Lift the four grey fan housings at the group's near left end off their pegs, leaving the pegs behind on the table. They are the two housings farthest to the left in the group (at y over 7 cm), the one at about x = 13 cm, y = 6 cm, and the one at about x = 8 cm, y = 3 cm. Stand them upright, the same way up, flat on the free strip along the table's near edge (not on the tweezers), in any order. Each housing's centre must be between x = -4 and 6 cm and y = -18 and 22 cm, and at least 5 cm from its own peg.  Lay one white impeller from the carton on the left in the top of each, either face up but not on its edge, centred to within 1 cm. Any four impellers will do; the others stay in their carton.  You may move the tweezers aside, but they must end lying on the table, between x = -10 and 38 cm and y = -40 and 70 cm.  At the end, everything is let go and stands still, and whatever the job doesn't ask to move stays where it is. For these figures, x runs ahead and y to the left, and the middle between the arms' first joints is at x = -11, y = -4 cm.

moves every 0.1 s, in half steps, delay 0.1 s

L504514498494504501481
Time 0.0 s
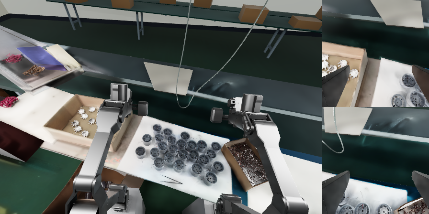C548 R581623361507561579600501491087 L466623370504562579600500495087

L509524495490508503481
L521558488475516507495
L530580483463524510508
L536600480454530513500
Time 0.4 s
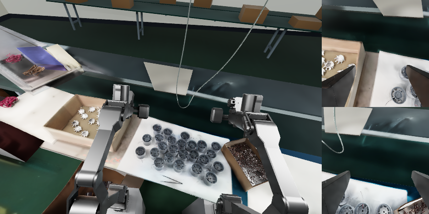C548 R581623361507561579600501491086 L469633368508574567599502486068

L537604478454532515500
L539608476454534517500
L539608476452534519500
L537606476452534519500
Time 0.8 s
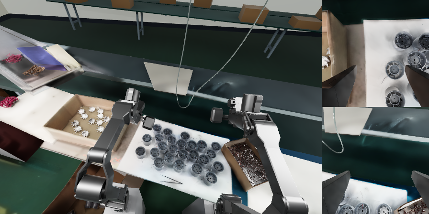C548 R581623361507561579600501491086 L477655363511592537593504462068

L537604478454532519500
L532590479460530520500
L526578483466526519500
L517550490479518512500
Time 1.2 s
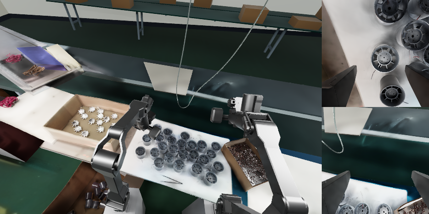C548 R581623361507561579600501491086 L484673358503600507582502443068

L511532493487510507500
L506512499496504504500
hold
hold
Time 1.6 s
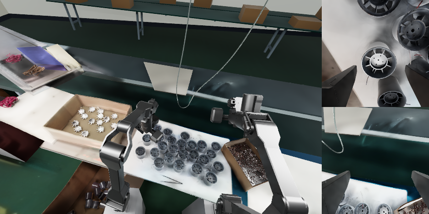C548 R581623361507561579600501491086 L485678357499600501579501439068

hold
hold
L498516502
L494534501
L496538500
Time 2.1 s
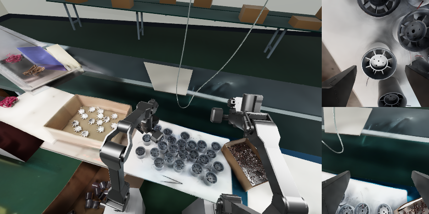C548 R581623361507561579600501491086 L485681357500600501580501439068

L498534502
L500522500500502498494
L500514500500500498494
L500506500500500500481
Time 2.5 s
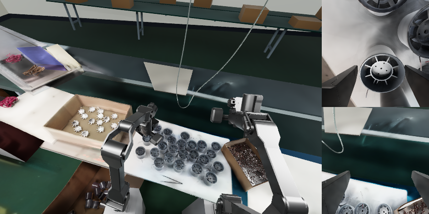C548 R581623361507561579600501491086 L484686357500600501579501439058

L500504500500500500488
L500502500500500500492
L500502498498500500494
L500500498498500500494
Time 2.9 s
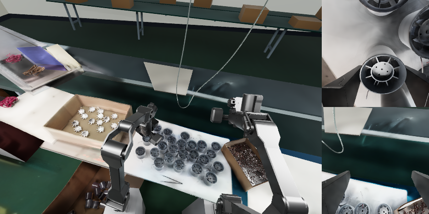C548 R581623361507561579600501491086 L484686358500600502579501439053

L500502500500500500494
L502500500500500500504
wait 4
L500482498
L498462500
L491424487502498500500
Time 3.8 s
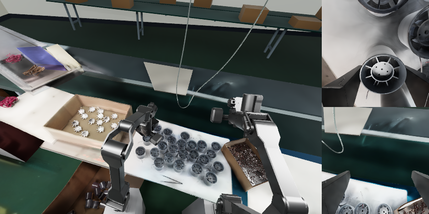C548 R581623361507561579600501491086 L484683357500600500579501439053

L481396470502494500500
L459406431500486500500
L440430401500480500500
L432472386500478500500
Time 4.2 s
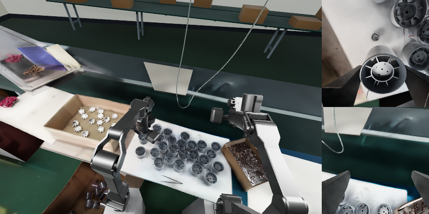C548 R581623361507561579600501491086 L477666345499600501584501446053

L430498384500478500500
L436536397500480500500
L447556414500482500500
L464570444500488500500
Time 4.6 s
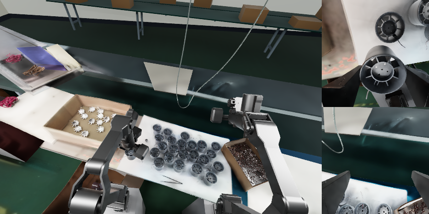C548 R581623361507561579600501491086 L464670324499600500591501458053

L476572463502492500500
L490562483
L495552491
L498534500
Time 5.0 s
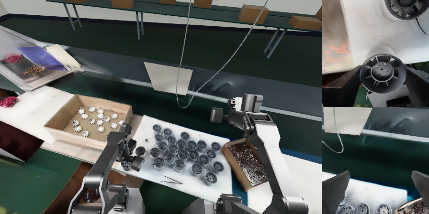C548 R581623361507561579600501491086 L461683319499600501592501462053

L498524500
L500508502
hold
hold
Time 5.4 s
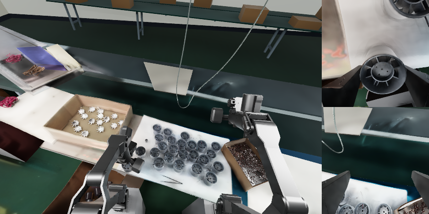C548 R581623361507561579600501491086 L461686319499600501592501462053

hold
L498498502500500500514
L498500500500500500514
L500484500500500500510
L500468500
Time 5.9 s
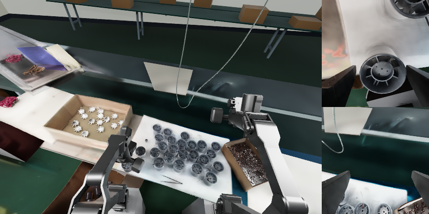C548 R581623361507561579600501491086 L461685319499600501592501462067

L511438507
L523420510
L559434528502496500500
L588462543502492500500
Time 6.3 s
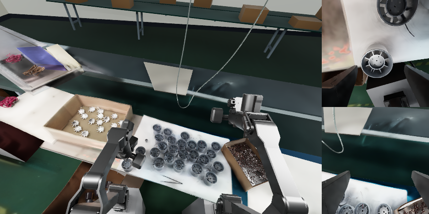C548 R581623361507561579600501491086 L466672321499600501592501461065

L611498552500492498500
L615518556500490498500
L603530549500492500500
L590530542502492500500
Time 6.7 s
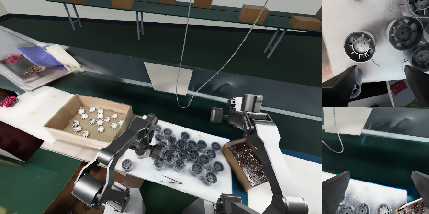C548 R581623361507561579600501491086 L489674332500600501595501468065

L559524528
L538516518
L515508510
L504502502
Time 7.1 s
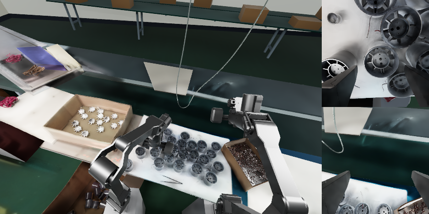C548 R581623361507561579600501491086 L497678336499600501595501469065

hold
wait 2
L498516498
L498532498
L498538498498500498500
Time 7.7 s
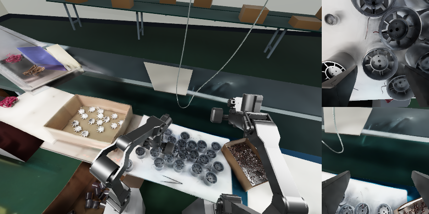C548 R581623361507561579600501491086 L497680336499600501595501469065

L498534500
L500520500
L500512500
L500506500500500500480
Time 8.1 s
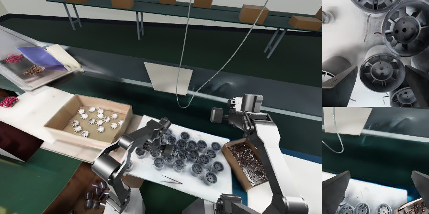C548 R581623361507561579600501491086 L497685336500600501595500470065

L500504498500500500480
L502500500500500500492
L500502500500500500494
L500500498500500500494
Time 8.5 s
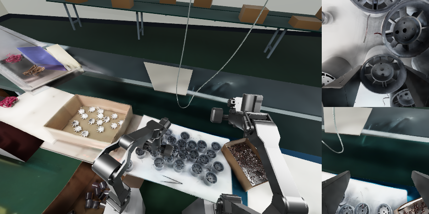C548 R581623361507561579600501491086 L497686336500600501595500470053

L500502498500500500494
L500502500500500500504
hold
L500482498
L500462498
L502416502
L502382498
L528374483502496498500
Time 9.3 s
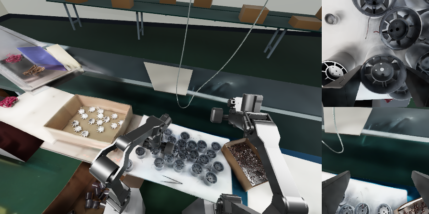C548 R581623361507561579600501491086 L497672336500600501595500469053

L548384461
L583424438500492500500
L601460422500488500500
L611504415500488500500
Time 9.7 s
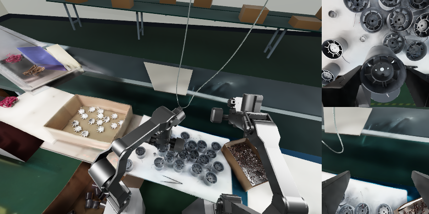C548 R581623361507561579600501491086 L512656324500600501597501474053

L611524417500488498500
L609544419500490498500
L604552424500490498500
L591562433500490498500
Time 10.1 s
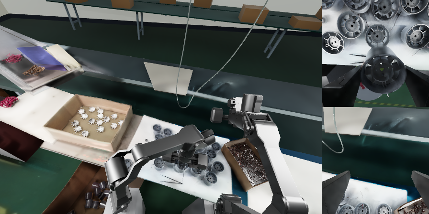C548 R581623361507561579600501491086 L531662310500600501598500481053

L580564442500490498500
L559566458500492498500
L544566468
L524560484
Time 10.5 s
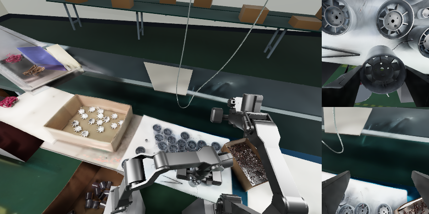C548 R581623361507561579600501491086 L546677299500600501599500487053

L511552495
L502534502
L502520502
L502508500
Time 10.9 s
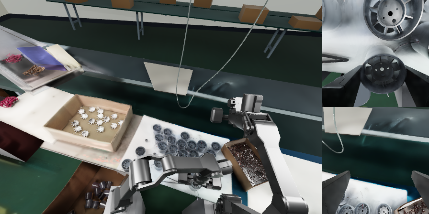C548 R581623361507561579600501491086 L547685298500600501599500486053

hold
hold
hold
L500498502500500500514
L500498500500500500514
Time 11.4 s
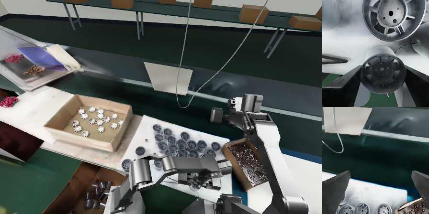C548 R581623361507561579600501491086 L547686298500600501599500486056

L502482500500500500510
L500466500
L498440502
L489424505500502500500
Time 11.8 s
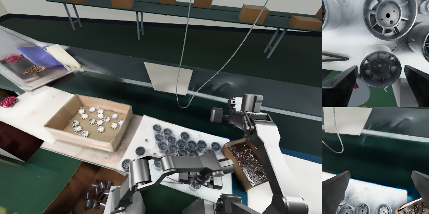C548 R581623361507561579600501491086 L548681298500600501599500486065

L455438523500514500500
L423462542500526500500
L398492554500536502500
L389508561500540502500
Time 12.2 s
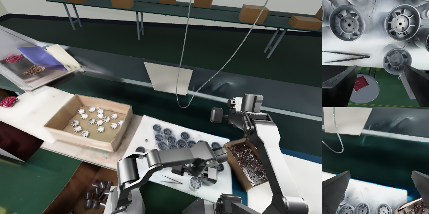C548 R581623361507561579600501491086 L534670305500600501596500472065

L385522560500540500500
L387526561500540500500
L400528554500534500500
L413526547500530500500
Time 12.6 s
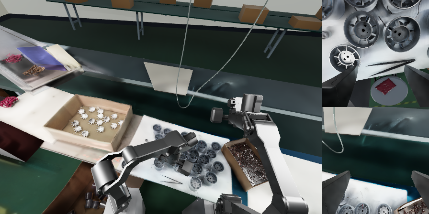C548 R581623361507561579600501491086 L514674316500600501587501450065

L442520532500520500500
L464512518500514500500
L485506506500508500500
L496502502
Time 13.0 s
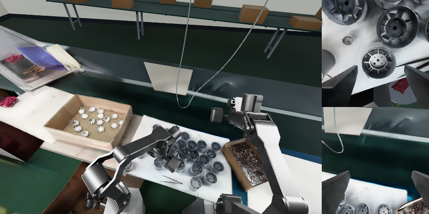C548 R581623361507561579600501491086 L503678322500600501579501439065

hold
hold
hold
L500516500
L500534498
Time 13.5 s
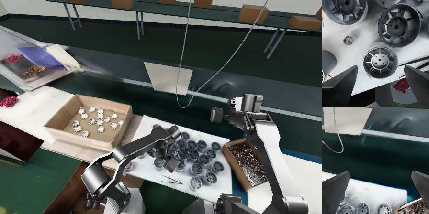C548 R581623361507561579600501491086 L503679322500600501579501439065

L500536500
L500532500
L500522500
L500512500
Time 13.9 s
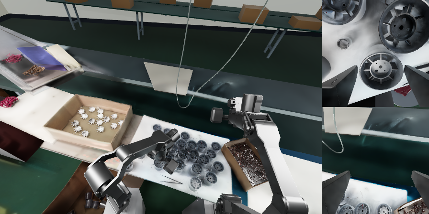C548 R581623361507561579600501491086 L503685322500600501579501439065

L500504500500498498481
L500502500500498498481
L500502500500500500492
L502500500500500500494
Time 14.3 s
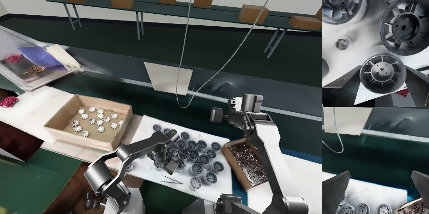C548 R581623361507561579600501491086 L503686322500600501579500439053

L502500500500500500494
L500500500500500500494
L502500500500500500504
L500482500
L500464500
L486450499500504498500
L470446495500510500500
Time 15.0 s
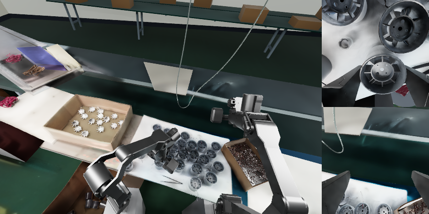C548 R581623361507561579600501491086 L503682322500600501579500439053

L437474487500520500500
L412504481502528500500
L410526480500528500500
L423530484500526500500
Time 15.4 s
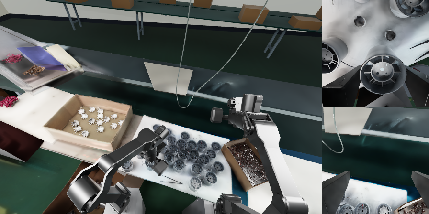C548 R581623361507561579600501491086 L490678319500600500570500429053

L443532490500518500500
L459532492502514500500
L480524496502508500500
L492518499
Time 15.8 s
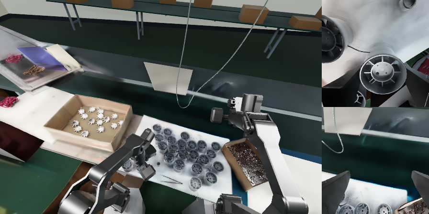C548 R581623361507561579600501491086 L479684316501600501561500421053

L500508500
hold
hold
hold
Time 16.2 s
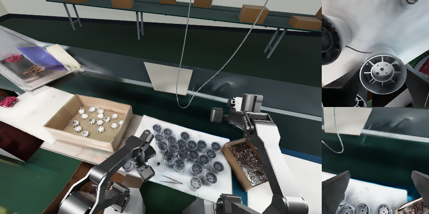C548 R581623361507561579600501491086 L479686316501600501560500420053

hold
L500500500500500500514
L500500500500500500514
L500486500500500500510
L500472500
L499446510
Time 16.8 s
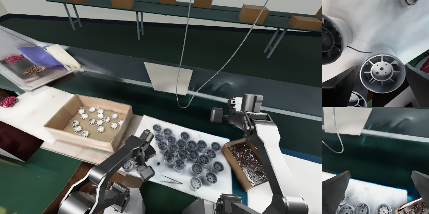C548 R581623361507561579600501491086 L479684317501600501560501420065

L498430516
L497448546
L494476572
L491506582
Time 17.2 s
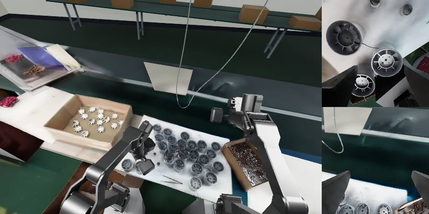C548 R581623361507561579600501491086 L478674324501600501561500421065

L493520582
L498524558
L498516538
L500508516
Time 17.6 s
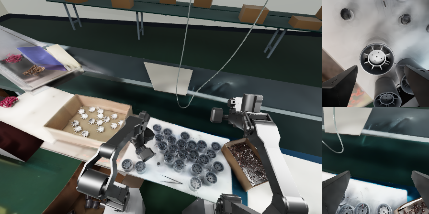C548 R581623361507561579600501491086 L477678336500600500561500421065

L500502504
hold
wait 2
L500516502
L502532500
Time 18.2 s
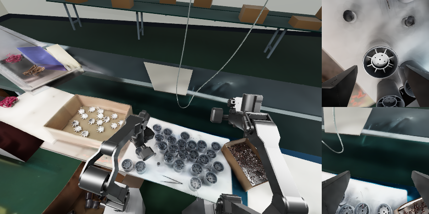C548 R581623361507561579600501491086 L477679337500600501561500421065

L502538500
L502534498
L500522500500500500496
L500512500
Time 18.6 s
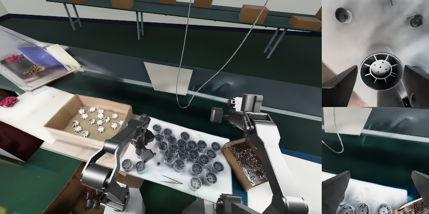C548 R581623361507561579600501491086 L477685337501600501561500420065

L502504500500500500482
L502504500500500500487
L500502500500500500492
L500502500500500500494
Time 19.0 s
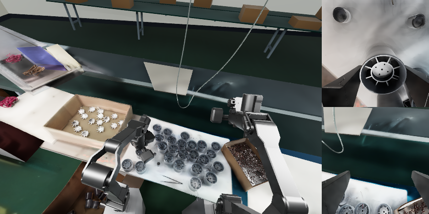C548 R581623361507561579600501491086 L477686337500600501561500420053

L500502500500500500494
L500500500500500500494
L500502498498500500504
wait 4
L500484500
L500468500
L502430502
L500398500
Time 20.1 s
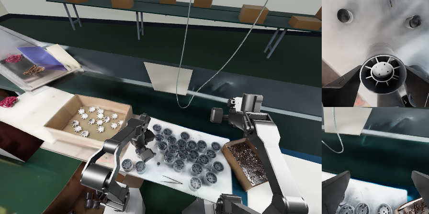C548 R581623361507561579600501491086 L477680337500600501561500420053

L516384480502504500500
L529388455500508500500
L550424427500514500500
L562458410500516500500
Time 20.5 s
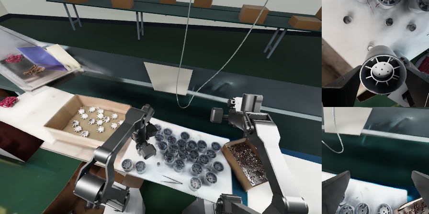C548 R581623361507561579600501491086 L482659329500600501556500417053

L562516408500518500500
L555554417500516500500
L536582443498510500500
L523588468500506498500
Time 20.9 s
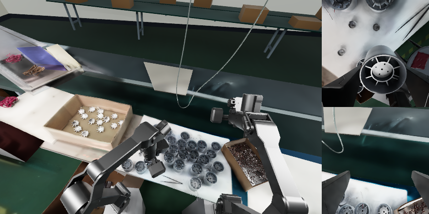C548 R581623361507561579600501491086 L493666313500600500547500412053

L509584487
L505574494
L502556500
L502546500
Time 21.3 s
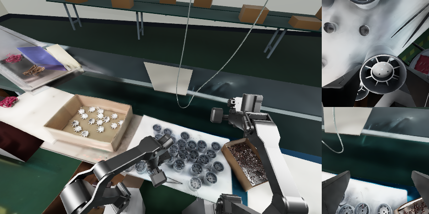C548 R581623361507561579600501491086 L494681311501600501546500411053

L502530500
L500520500
L500508500
hold
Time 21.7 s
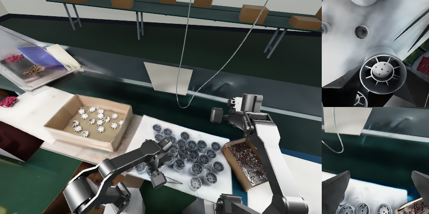C548 R581623361507561579600501491086 L495686311501600501546500411053

hold
hold
L500500500500500502514
L500500500500500502514
L502480500500500500510
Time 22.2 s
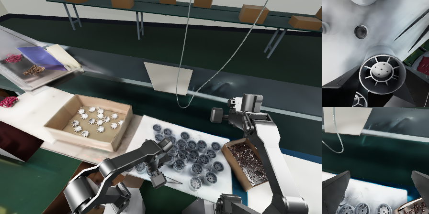C548 R581623361507561579600501491086 L495686311501600501546500411069

L500462500
L485422510500496498495
L470392521500492498495
L441394548504482498500
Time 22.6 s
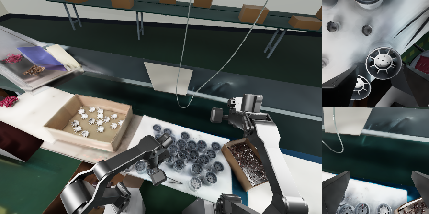C548 R581623361507561579600501491086 L492672313502600501549500413057

L413414565504472498500
L397440580506466497500
L391456583506466497500
L387476585506466497500
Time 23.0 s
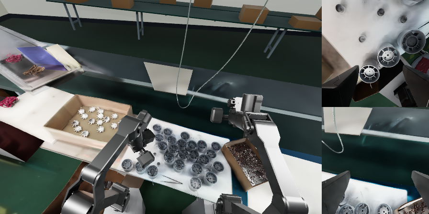C548 R581623361507561579600501491086 L473659328502600505566502425061

L385486584506464497500
L386498587506466497500
L386502587506464497500
L384512586506464497500
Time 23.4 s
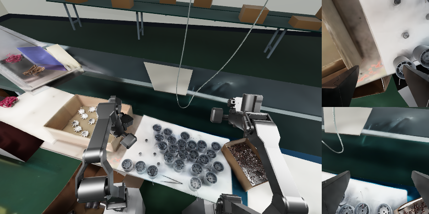C548 R581623361507561579600501491086 L452657343503600509581503442061

L384518586507464495500
L386528587506466497500
L391534583506466497500
L395548581506468497500
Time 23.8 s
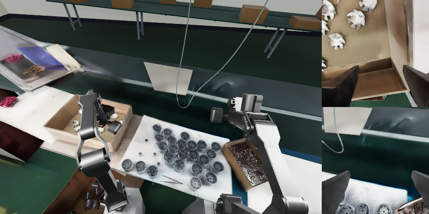C548 R581623361507561579600501491086 L427663362503599514594502466061

L395558579506468497500
L415572565504474496500
L434582551502480496500
L465566528502488498500
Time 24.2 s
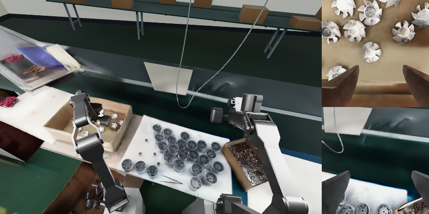C548 R581623361507561579600501491086 L409678375503598518599500484061

L485548512
L498520504
L502508500
hold
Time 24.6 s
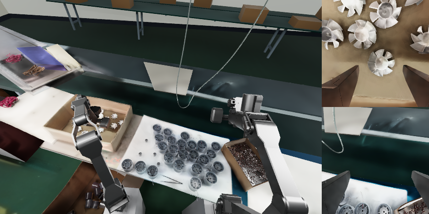C548 R581623361507561579600501491086 L407684376502598519599500487061

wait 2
L502512504
L505524509
L503528506
L502526502
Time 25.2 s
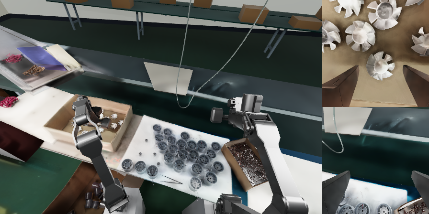C548 R581623361507561579600501491086 L408686377502598519599500486061

L500516500500500500491
L500508500498500500491
L500504500498500500483
L500504500500500500483
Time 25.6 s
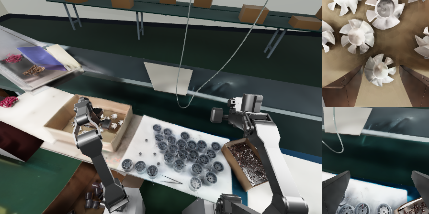C548 R581623361507561579600501491086 L408689377503598518599500486043

L500502500500500500492
hold
hold
hold
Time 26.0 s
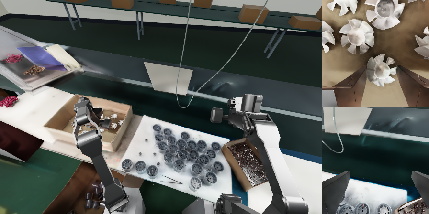C548 R581623361507561579600501491086 L408689377503598518599500486039

L500482500500500500506
L500462498
L518426480500494500500
L536398462500488502500
L559400436500480500500
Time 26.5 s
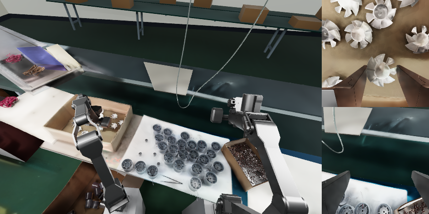C548 R581623361507561579600501491086 L411676374502598518600500490039

L573416419500476500500
L584438404500474498500
L589448401500472498500
L591464397498470500500
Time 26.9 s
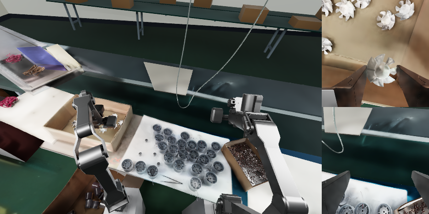C548 R581623361507561579600501491086 L427662357499598519600500508039

L593472395498468500500
L594488393498468500500
L594498393500468498500
L591520397500470498500
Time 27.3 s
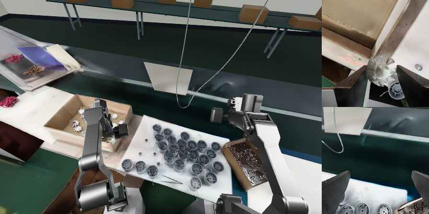C548 R581623361507561579600501491086 L444657338495598517596500527039

L589536399500472500500
L568558423498478500500
L546570446500482500500
L523560474500492500500
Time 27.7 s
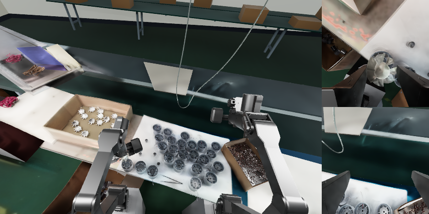C548 R581623361507561579600501491086 L460667320492598516590500544039

L509542491
L500518500
L500506498
hold
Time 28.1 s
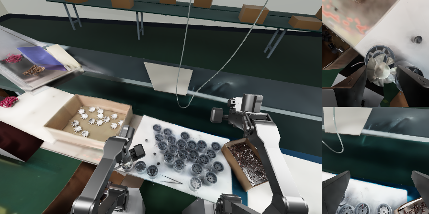C548 R581623361507561579600501491086 L461673318492598516589500546039

hold
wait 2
L498516504
L497532508
L497534508
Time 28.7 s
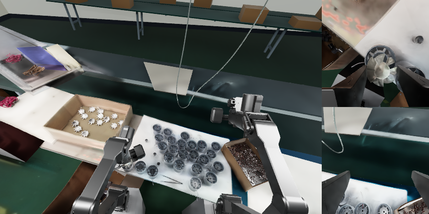C548 R581623361507561579600501491086 L461676319492598516589500546039

L500526504
L500516500
L500510500
L500504500500498500517
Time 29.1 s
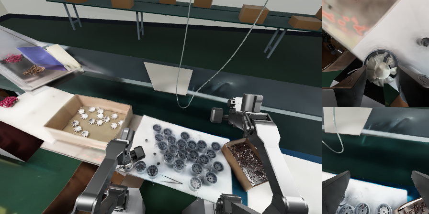C548 R581623361507561579600501491086 L461679319492598516589500546039

L500502502500500500517
L500500502500500500511
hold
hold
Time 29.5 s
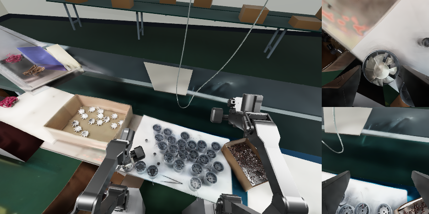C548 R581623361507561579600501491086 L461680319492598516589500546055

hold
L500482500
L500462500
L490428521500490498505
L480404540498480498505
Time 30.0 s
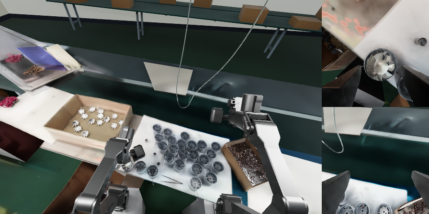C548 R581623361507561579600501491086 L460673320492598516588500548057

L462412576499462494500
L450436595497452494500
L440464608497444492500
L442480613497444492500
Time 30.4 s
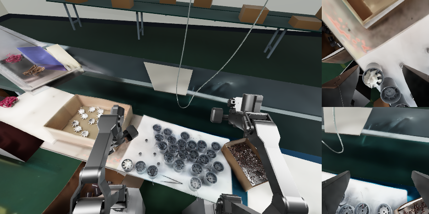C548 R581623361507561579600501491086 L452660335491599512573498568060

L440498612495442491500
L442506615497442492500
L442522613497444492500
L442532611497446492500
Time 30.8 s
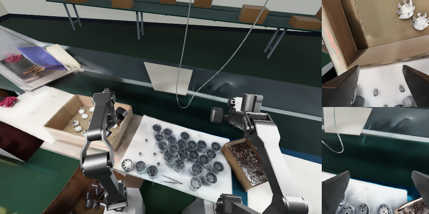C548 R581623361507561579600501491086 L440660358494600506540497591060

L445550605497448492500
L449562601497450492500
L462578578497460494500
L470586557498470496500
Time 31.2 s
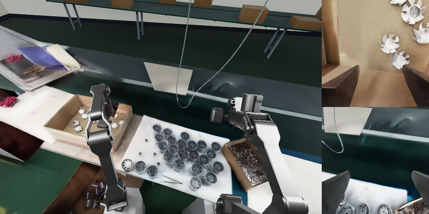C548 R581623361507561579600501491086 L428673380498600501502499600060

L485568531498486498500
L495546514
L500518504
L500508500
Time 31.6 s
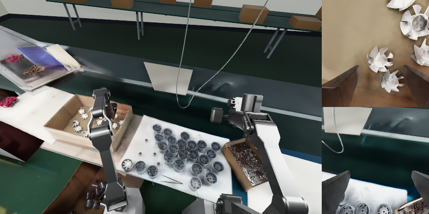C548 R581623361507561579600501491086 L427684384499600500496500600060

hold
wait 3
L498510500
L496522500
L496526498
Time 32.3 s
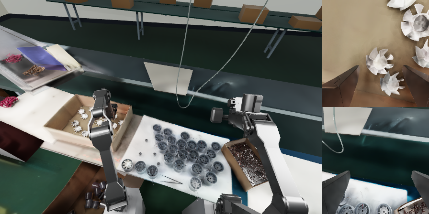C548 R581623361507561579600501491086 L426686384499600500496500600060

L498526498
L500516500500498500492
L500508500500498500492
L502504500500500500480
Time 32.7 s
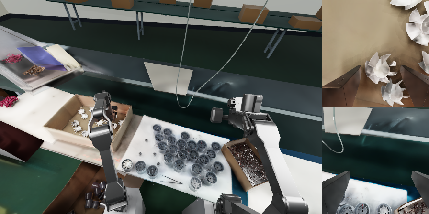C548 R581623361507561579600501491086 L426689383499600500496500600050

L500504500500500500484
L500502500500500500491
hold
hold
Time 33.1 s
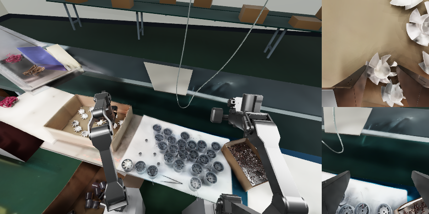C548 R581623361507561579600501491086 L426690384499600500496500600039

hold
L500482500500500500506
L500464498
L505422492502504500500
L512390485500506500500
L528380465502518500500
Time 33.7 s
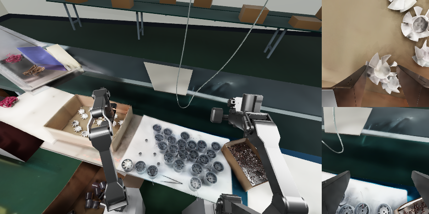C548 R581623361507561579600501491086 L427677382499600500498499600039

L542388442500528500500
L560420422500538500500
L570444407498544500500
L579476398498550500500
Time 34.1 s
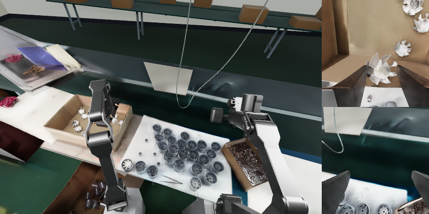C548 R581623361507561579600501491086 L438659368499600500521501598039

L579492398500550500500
L579512396500550500500
L579520398500550500500
L577530397500550500500
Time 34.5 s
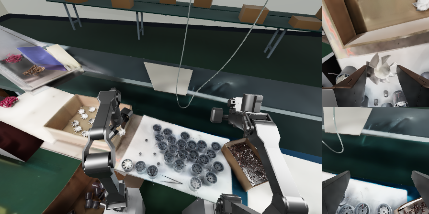C548 R581623361507561579600501491086 L452658350499600500550500587039

L577536399500550500500
L577542399500548500500
L577546401500548500500
L563544416500540500500
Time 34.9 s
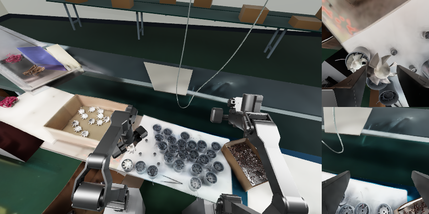C548 R581623361507561579600501491086 L470667327499600500579500561039

L553538431500534500500
L535524455500522500500
L523516472500514500500
L507508489
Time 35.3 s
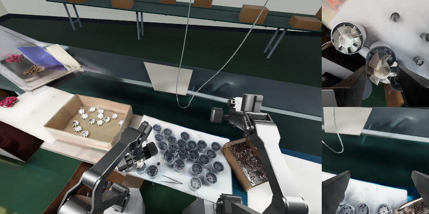C548 R581623361507561579600501491086 L478672317500600500588500547039

L502502496
hold
hold
hold
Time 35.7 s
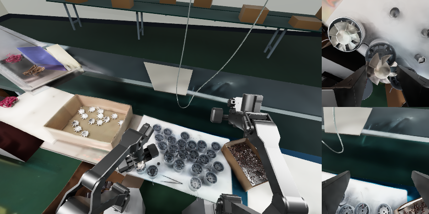C548 R581623361507561579600501491086 L479673316500600500589500546039

hold
L502514504
L499532506
L500534504
L500528502
L500518500
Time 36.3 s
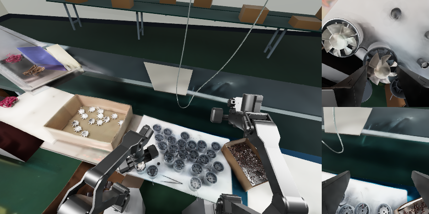C548 R581623361507561579600501491086 L479678317500600500589500546039

L500510500
L500504500500500500517
L500504500500500500517
L500504500500500500510
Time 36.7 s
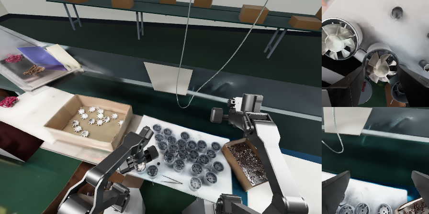C548 R581623361507561579600501491086 L479680317500600500589500546052

hold
hold
hold
L500482500
L500466500
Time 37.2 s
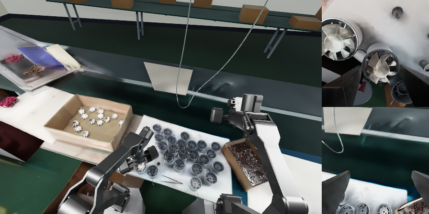C548 R581623361507561579600501491086 L479679317500600501589499546055

L478434514500506500505
L455414523500510500505
L423420540500516500500
L402440552500522500500
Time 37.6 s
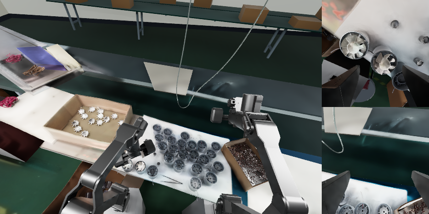C548 R581623361507561579600501491086 L470665321500600500591500541059

L385460562502526500500
L383472564502526500500
L383486564500526500500
L380492566502526500500
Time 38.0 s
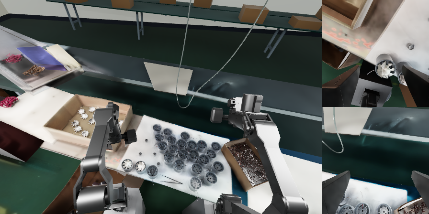C548 R581623361507561579600501491086 L447659334500600501597500524059

L380500566500528502500
L378504566502528502500
L381514564500526502500
L381518564502524500500
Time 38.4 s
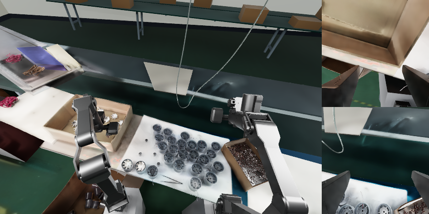C548 R581623361507561579600501491086 L423660347500600501600500506059

L385528564500526500500
L385532564500526500500
L389546561500524502500
L393558559502524502500
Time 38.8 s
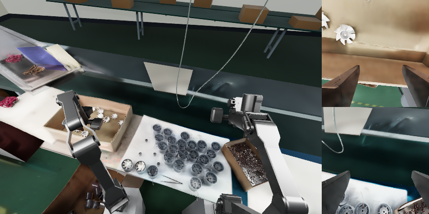C548 R581623361507561579600501491086 L402666358500600501600500490059

L417570546500518500500
L438576536500514500500
L468562519500506500500
L487544509
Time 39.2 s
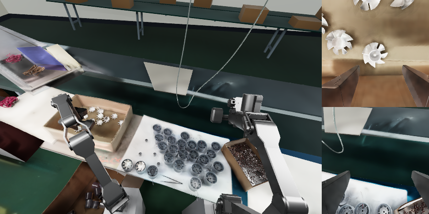C548 R581623361507561579600501491086 L387682366500600501598500478059

L496520502
L500506500
hold
hold
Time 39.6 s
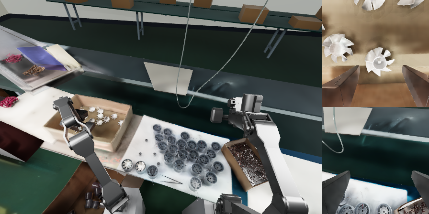C548 R581623361507561579600501491086 L386684366500600501598500478059

L498512502500500500496
L498522502
L500526502
L498526500
L500516500500500500494
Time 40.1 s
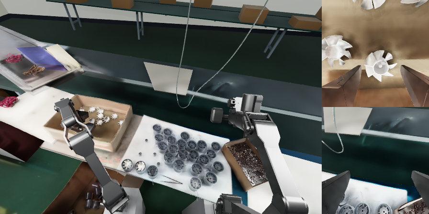C548 R581623361507561579600501491086 L386688366500600501598500478055

L502510500500500500494
L500506500500500500482
L500504498500500500488
L500504498500500500493
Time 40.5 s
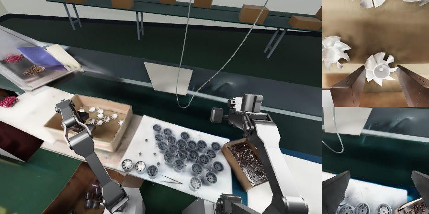C548 R581623361507561579600501491086 L386690367499600501598501478040

L502502500500500500495
L500500500500500500495
L500502498500500500495
L500482498500500500505
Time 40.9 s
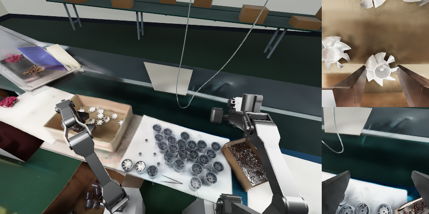C548 R581623361507561579600501491086 L386690367499600501598501478040

L502462498
L513420493500502500500
L526390487500506500500
L553382471500512500500
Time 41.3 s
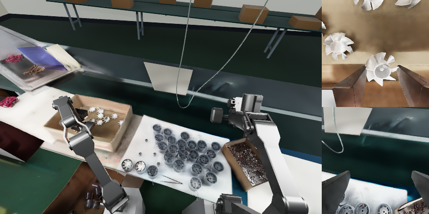C548 R581623361507561579600501491086 L388676365499600501597501477040

L577394460500516500500
L600420450500520500500
L613440441500522500500
L621464436498526498500
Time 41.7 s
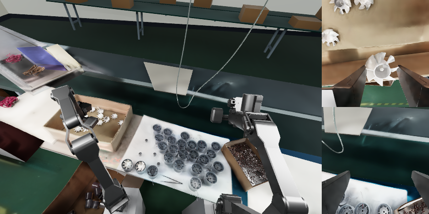C548 R581623361507561579600501491086 L404659357500600501594501466040

L623474437500526500500
L627490435500526500500
L628496433500526500500
L628506433498526500500
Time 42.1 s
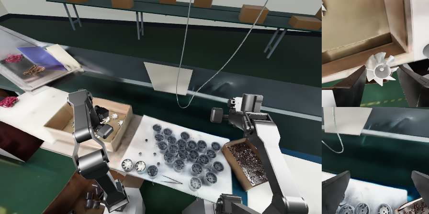C548 R581623361507561579600501491086 L432654343500600501585500447040

L626512435498526500500
L626520435498526500500
L626524435500526500500
L624530435500526498500
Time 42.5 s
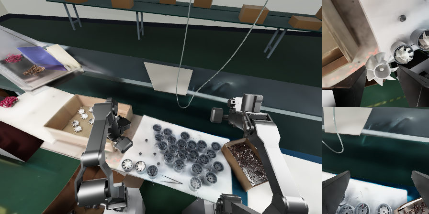C548 R581623361507561579600501491086 L458657330500600500574500432040

L624532435500526498500
L623538437500524500500
L621544436500526500500
L600546446500520500500
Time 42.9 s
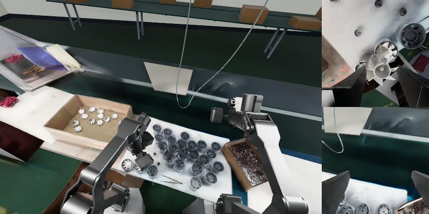C548 R581623361507561579600501491086 L480663319500600500562500421040

L583544456500518500500
L551536473500510500500
L528530485
L511516495
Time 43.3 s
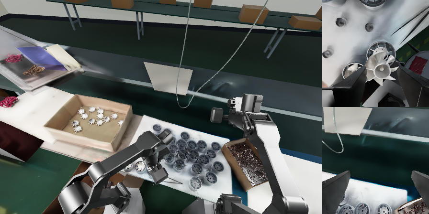C548 R581623361507561579600501491086 L494672311501600501554500416040

L504506498
hold
hold
L500516500
L500532502
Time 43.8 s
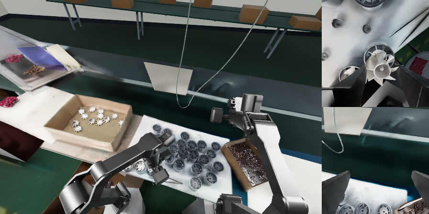C548 R581623361507561579600501491086 L495673311501600501554500416040

L498534502
L498528502
L500518500
L500510498
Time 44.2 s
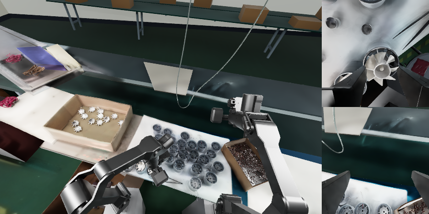C548 R581623361507561579600501491086 L495679311501600501554500416040

L500504500500502500516
L500504500500502500516
L500502500500500500510
hold
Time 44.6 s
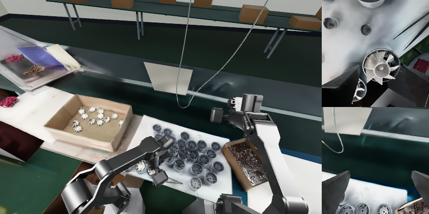C548 R581623361507561579600501491086 L495680311501600501553500415054

hold
hold
L500482500
L498466500
L486434523502488496506
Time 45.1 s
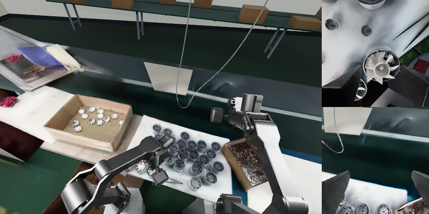C548 R581623361507561579600501491086 L495677311501600501553500415054

L470416541503476492506
L448420573507460487500
L432438591510450485500
L421456604514450485500
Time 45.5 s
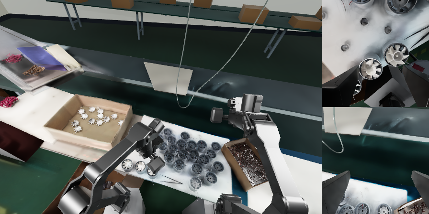C548 R581623361507561579600501491086 L485662324507600506573499432061

L420466608514454485500
L418478610515462488500
L418484610517468488500
L418490610519474490500
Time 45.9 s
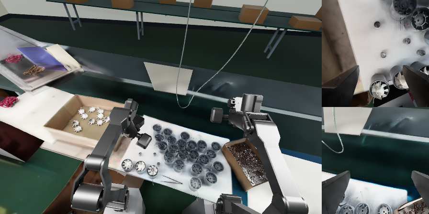C548 R581623361507561579600501491086 L468657346512597519589497454061

L418494610519478490500
L418502610519482492500
L418508610519486492500
L418510610521492494500
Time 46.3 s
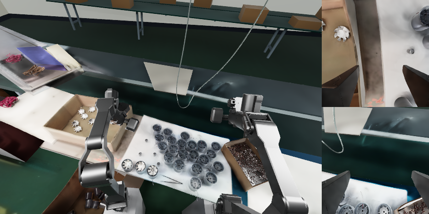C548 R581623361507561579600501491086 L452658368515593533594497466061

L418516608521494496500
L418524608521496496500
L420532606521496496500
L425546601521498496500
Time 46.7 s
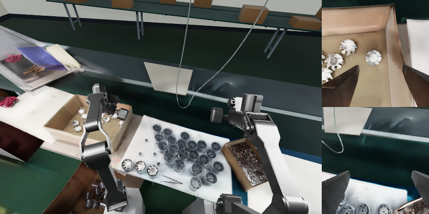C548 R581623361507561579600501491086 L435663389517587546595498469061

L425558597518500498500
L446574571512502499500
L465582549508500499500
L488566523
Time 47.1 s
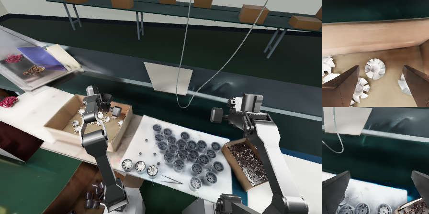C548 R581623361507561579600501491086 L425675403517583553595500469061

L495546508
L498518500
L500508498
hold
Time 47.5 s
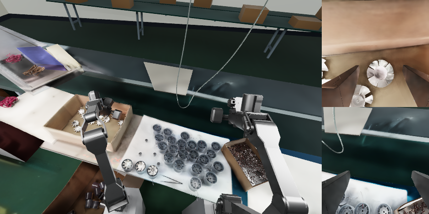C548 R581623361507561579600501491086 L424684405518582554595500469061

hold
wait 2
L500510502
L500522502
L500526500
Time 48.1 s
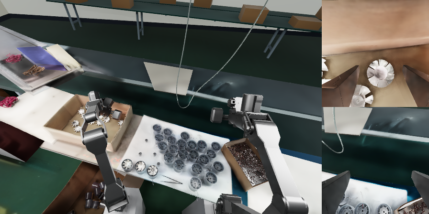C548 R581623361507561579600501491086 L424685405518582554595500469061

L500526500
L500516500500500500492
L500510500500500500492
L500504500500500500481
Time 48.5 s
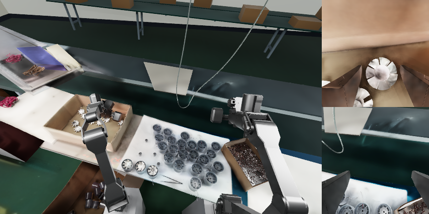C548 R581623361507561579600501491086 L424689405518582554595500469052

L500502500500500500484
L500502500500500500491
hold
hold
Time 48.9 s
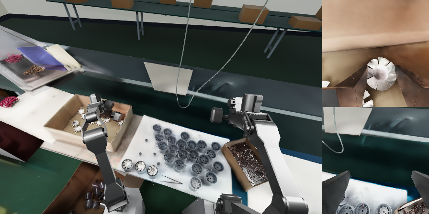C548 R581623361507561579600501491086 L424689405517582555595500469037

hold
L502484498
L502466498
L511424489
L522392478
L547388457
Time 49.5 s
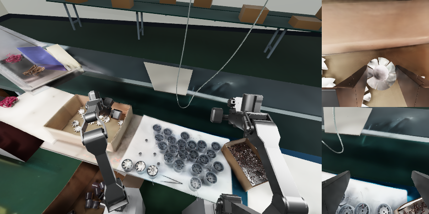C548 R581623361507561579600501491086 L425679403518582554595500469037

L567402441
L584426424500504500500
L593442417
L598460412498506500500
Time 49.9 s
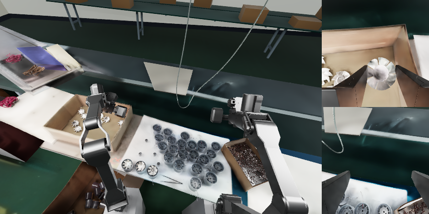C548 R581623361507561579600501491086 L439661391518582554595500468037

L600470410498506500500
L602480408500512500500
L602488408500514500500
L604494406500516500500
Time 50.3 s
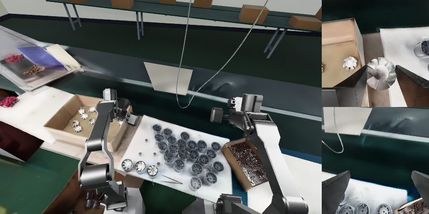C548 R581623361507561579600501491086 L460654373522582553592500461037

L604498406500520500500
L604504406500524500500
L604506406500528500500
L607510405498532500500
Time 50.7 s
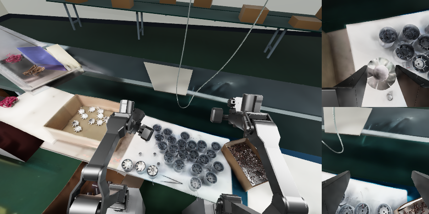C548 R581623361507561579600501491086 L484654352531582548584500446037

L607510405500534500500
L604516406500536500500
L604518406500538500500
L604522406500538500500
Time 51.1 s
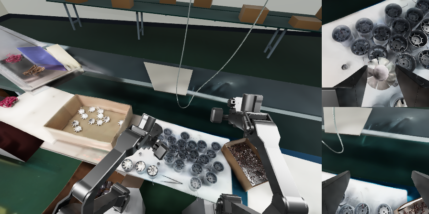C548 R581623361507561579600501491086 L505657333542582538568500426037

L605524404500540500500
L602526406500538498500
L602530408500534500500
L600534410500530500500
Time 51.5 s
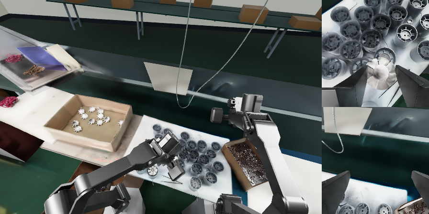C548 R581623361507561579600501491086 L523662317550582527548500412037

L598534412500528498500
L584536426500522498500
L571536437500516500500
L544528464500508500500
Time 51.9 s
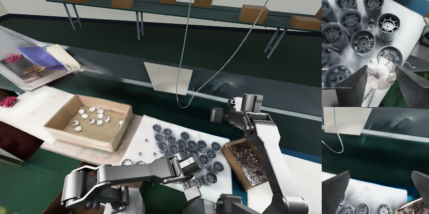C548 R581623361507561579600501491086 L543670299554582517531499405037

L524522478
L509514493
L502504496
hold
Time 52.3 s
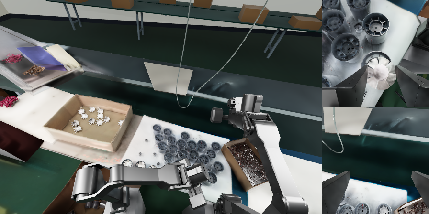C548 R581623361507561579600501491086 L546673296555582516529499404037

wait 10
L512514505
L525528511
L519528506
L510522501
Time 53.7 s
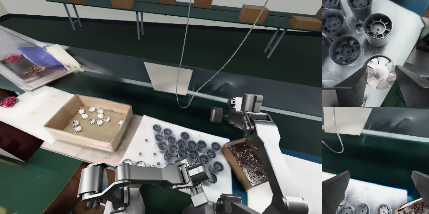C548 R581623361507561579600501491086 L549676298554582517530499405037

L504514498
L500510500
L500504500500502500519
L498506498500502500519
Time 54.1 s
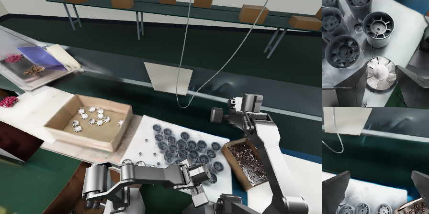C548 R581623361507561579600501491086 L550679298555582517530499405041

L500504498500502500510
hold
hold
hold
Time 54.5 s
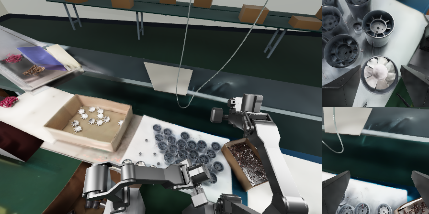C548 R581623361507561579600501491086 L550679298555582516529499404055

hold
L500478500
L498460500
L498424500500500500515
L498402500500500500515
L500416500500500498507
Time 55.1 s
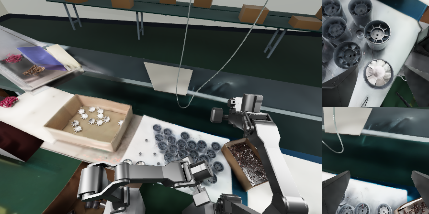C548 R581623361507561579600501491086 L550666298554582516529499404072

L500444500
L498478498
L500492500
hold
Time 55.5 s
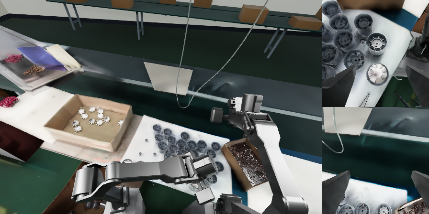C548 R581623361507561579600501491086 L550659298555582516529499404070

hold
hold
hold
hold
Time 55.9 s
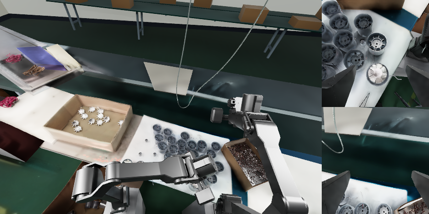C548 R581623361507561579600501491086 L550659298555582516529499404070

hold
hold
hold
hold
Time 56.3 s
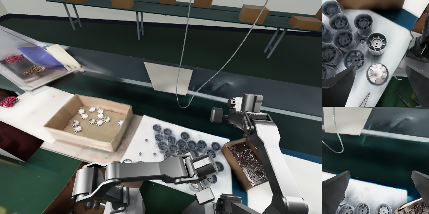C548 R581623361507561579600501491086 L550659298555582516529499404070

hold
hold
hold
hold
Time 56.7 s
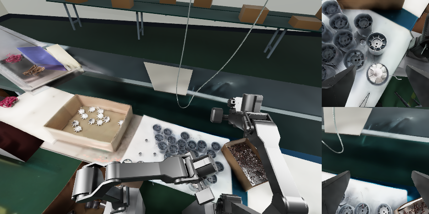C548 R581623361507561579600501491086 L550659298555582516529499404070

done
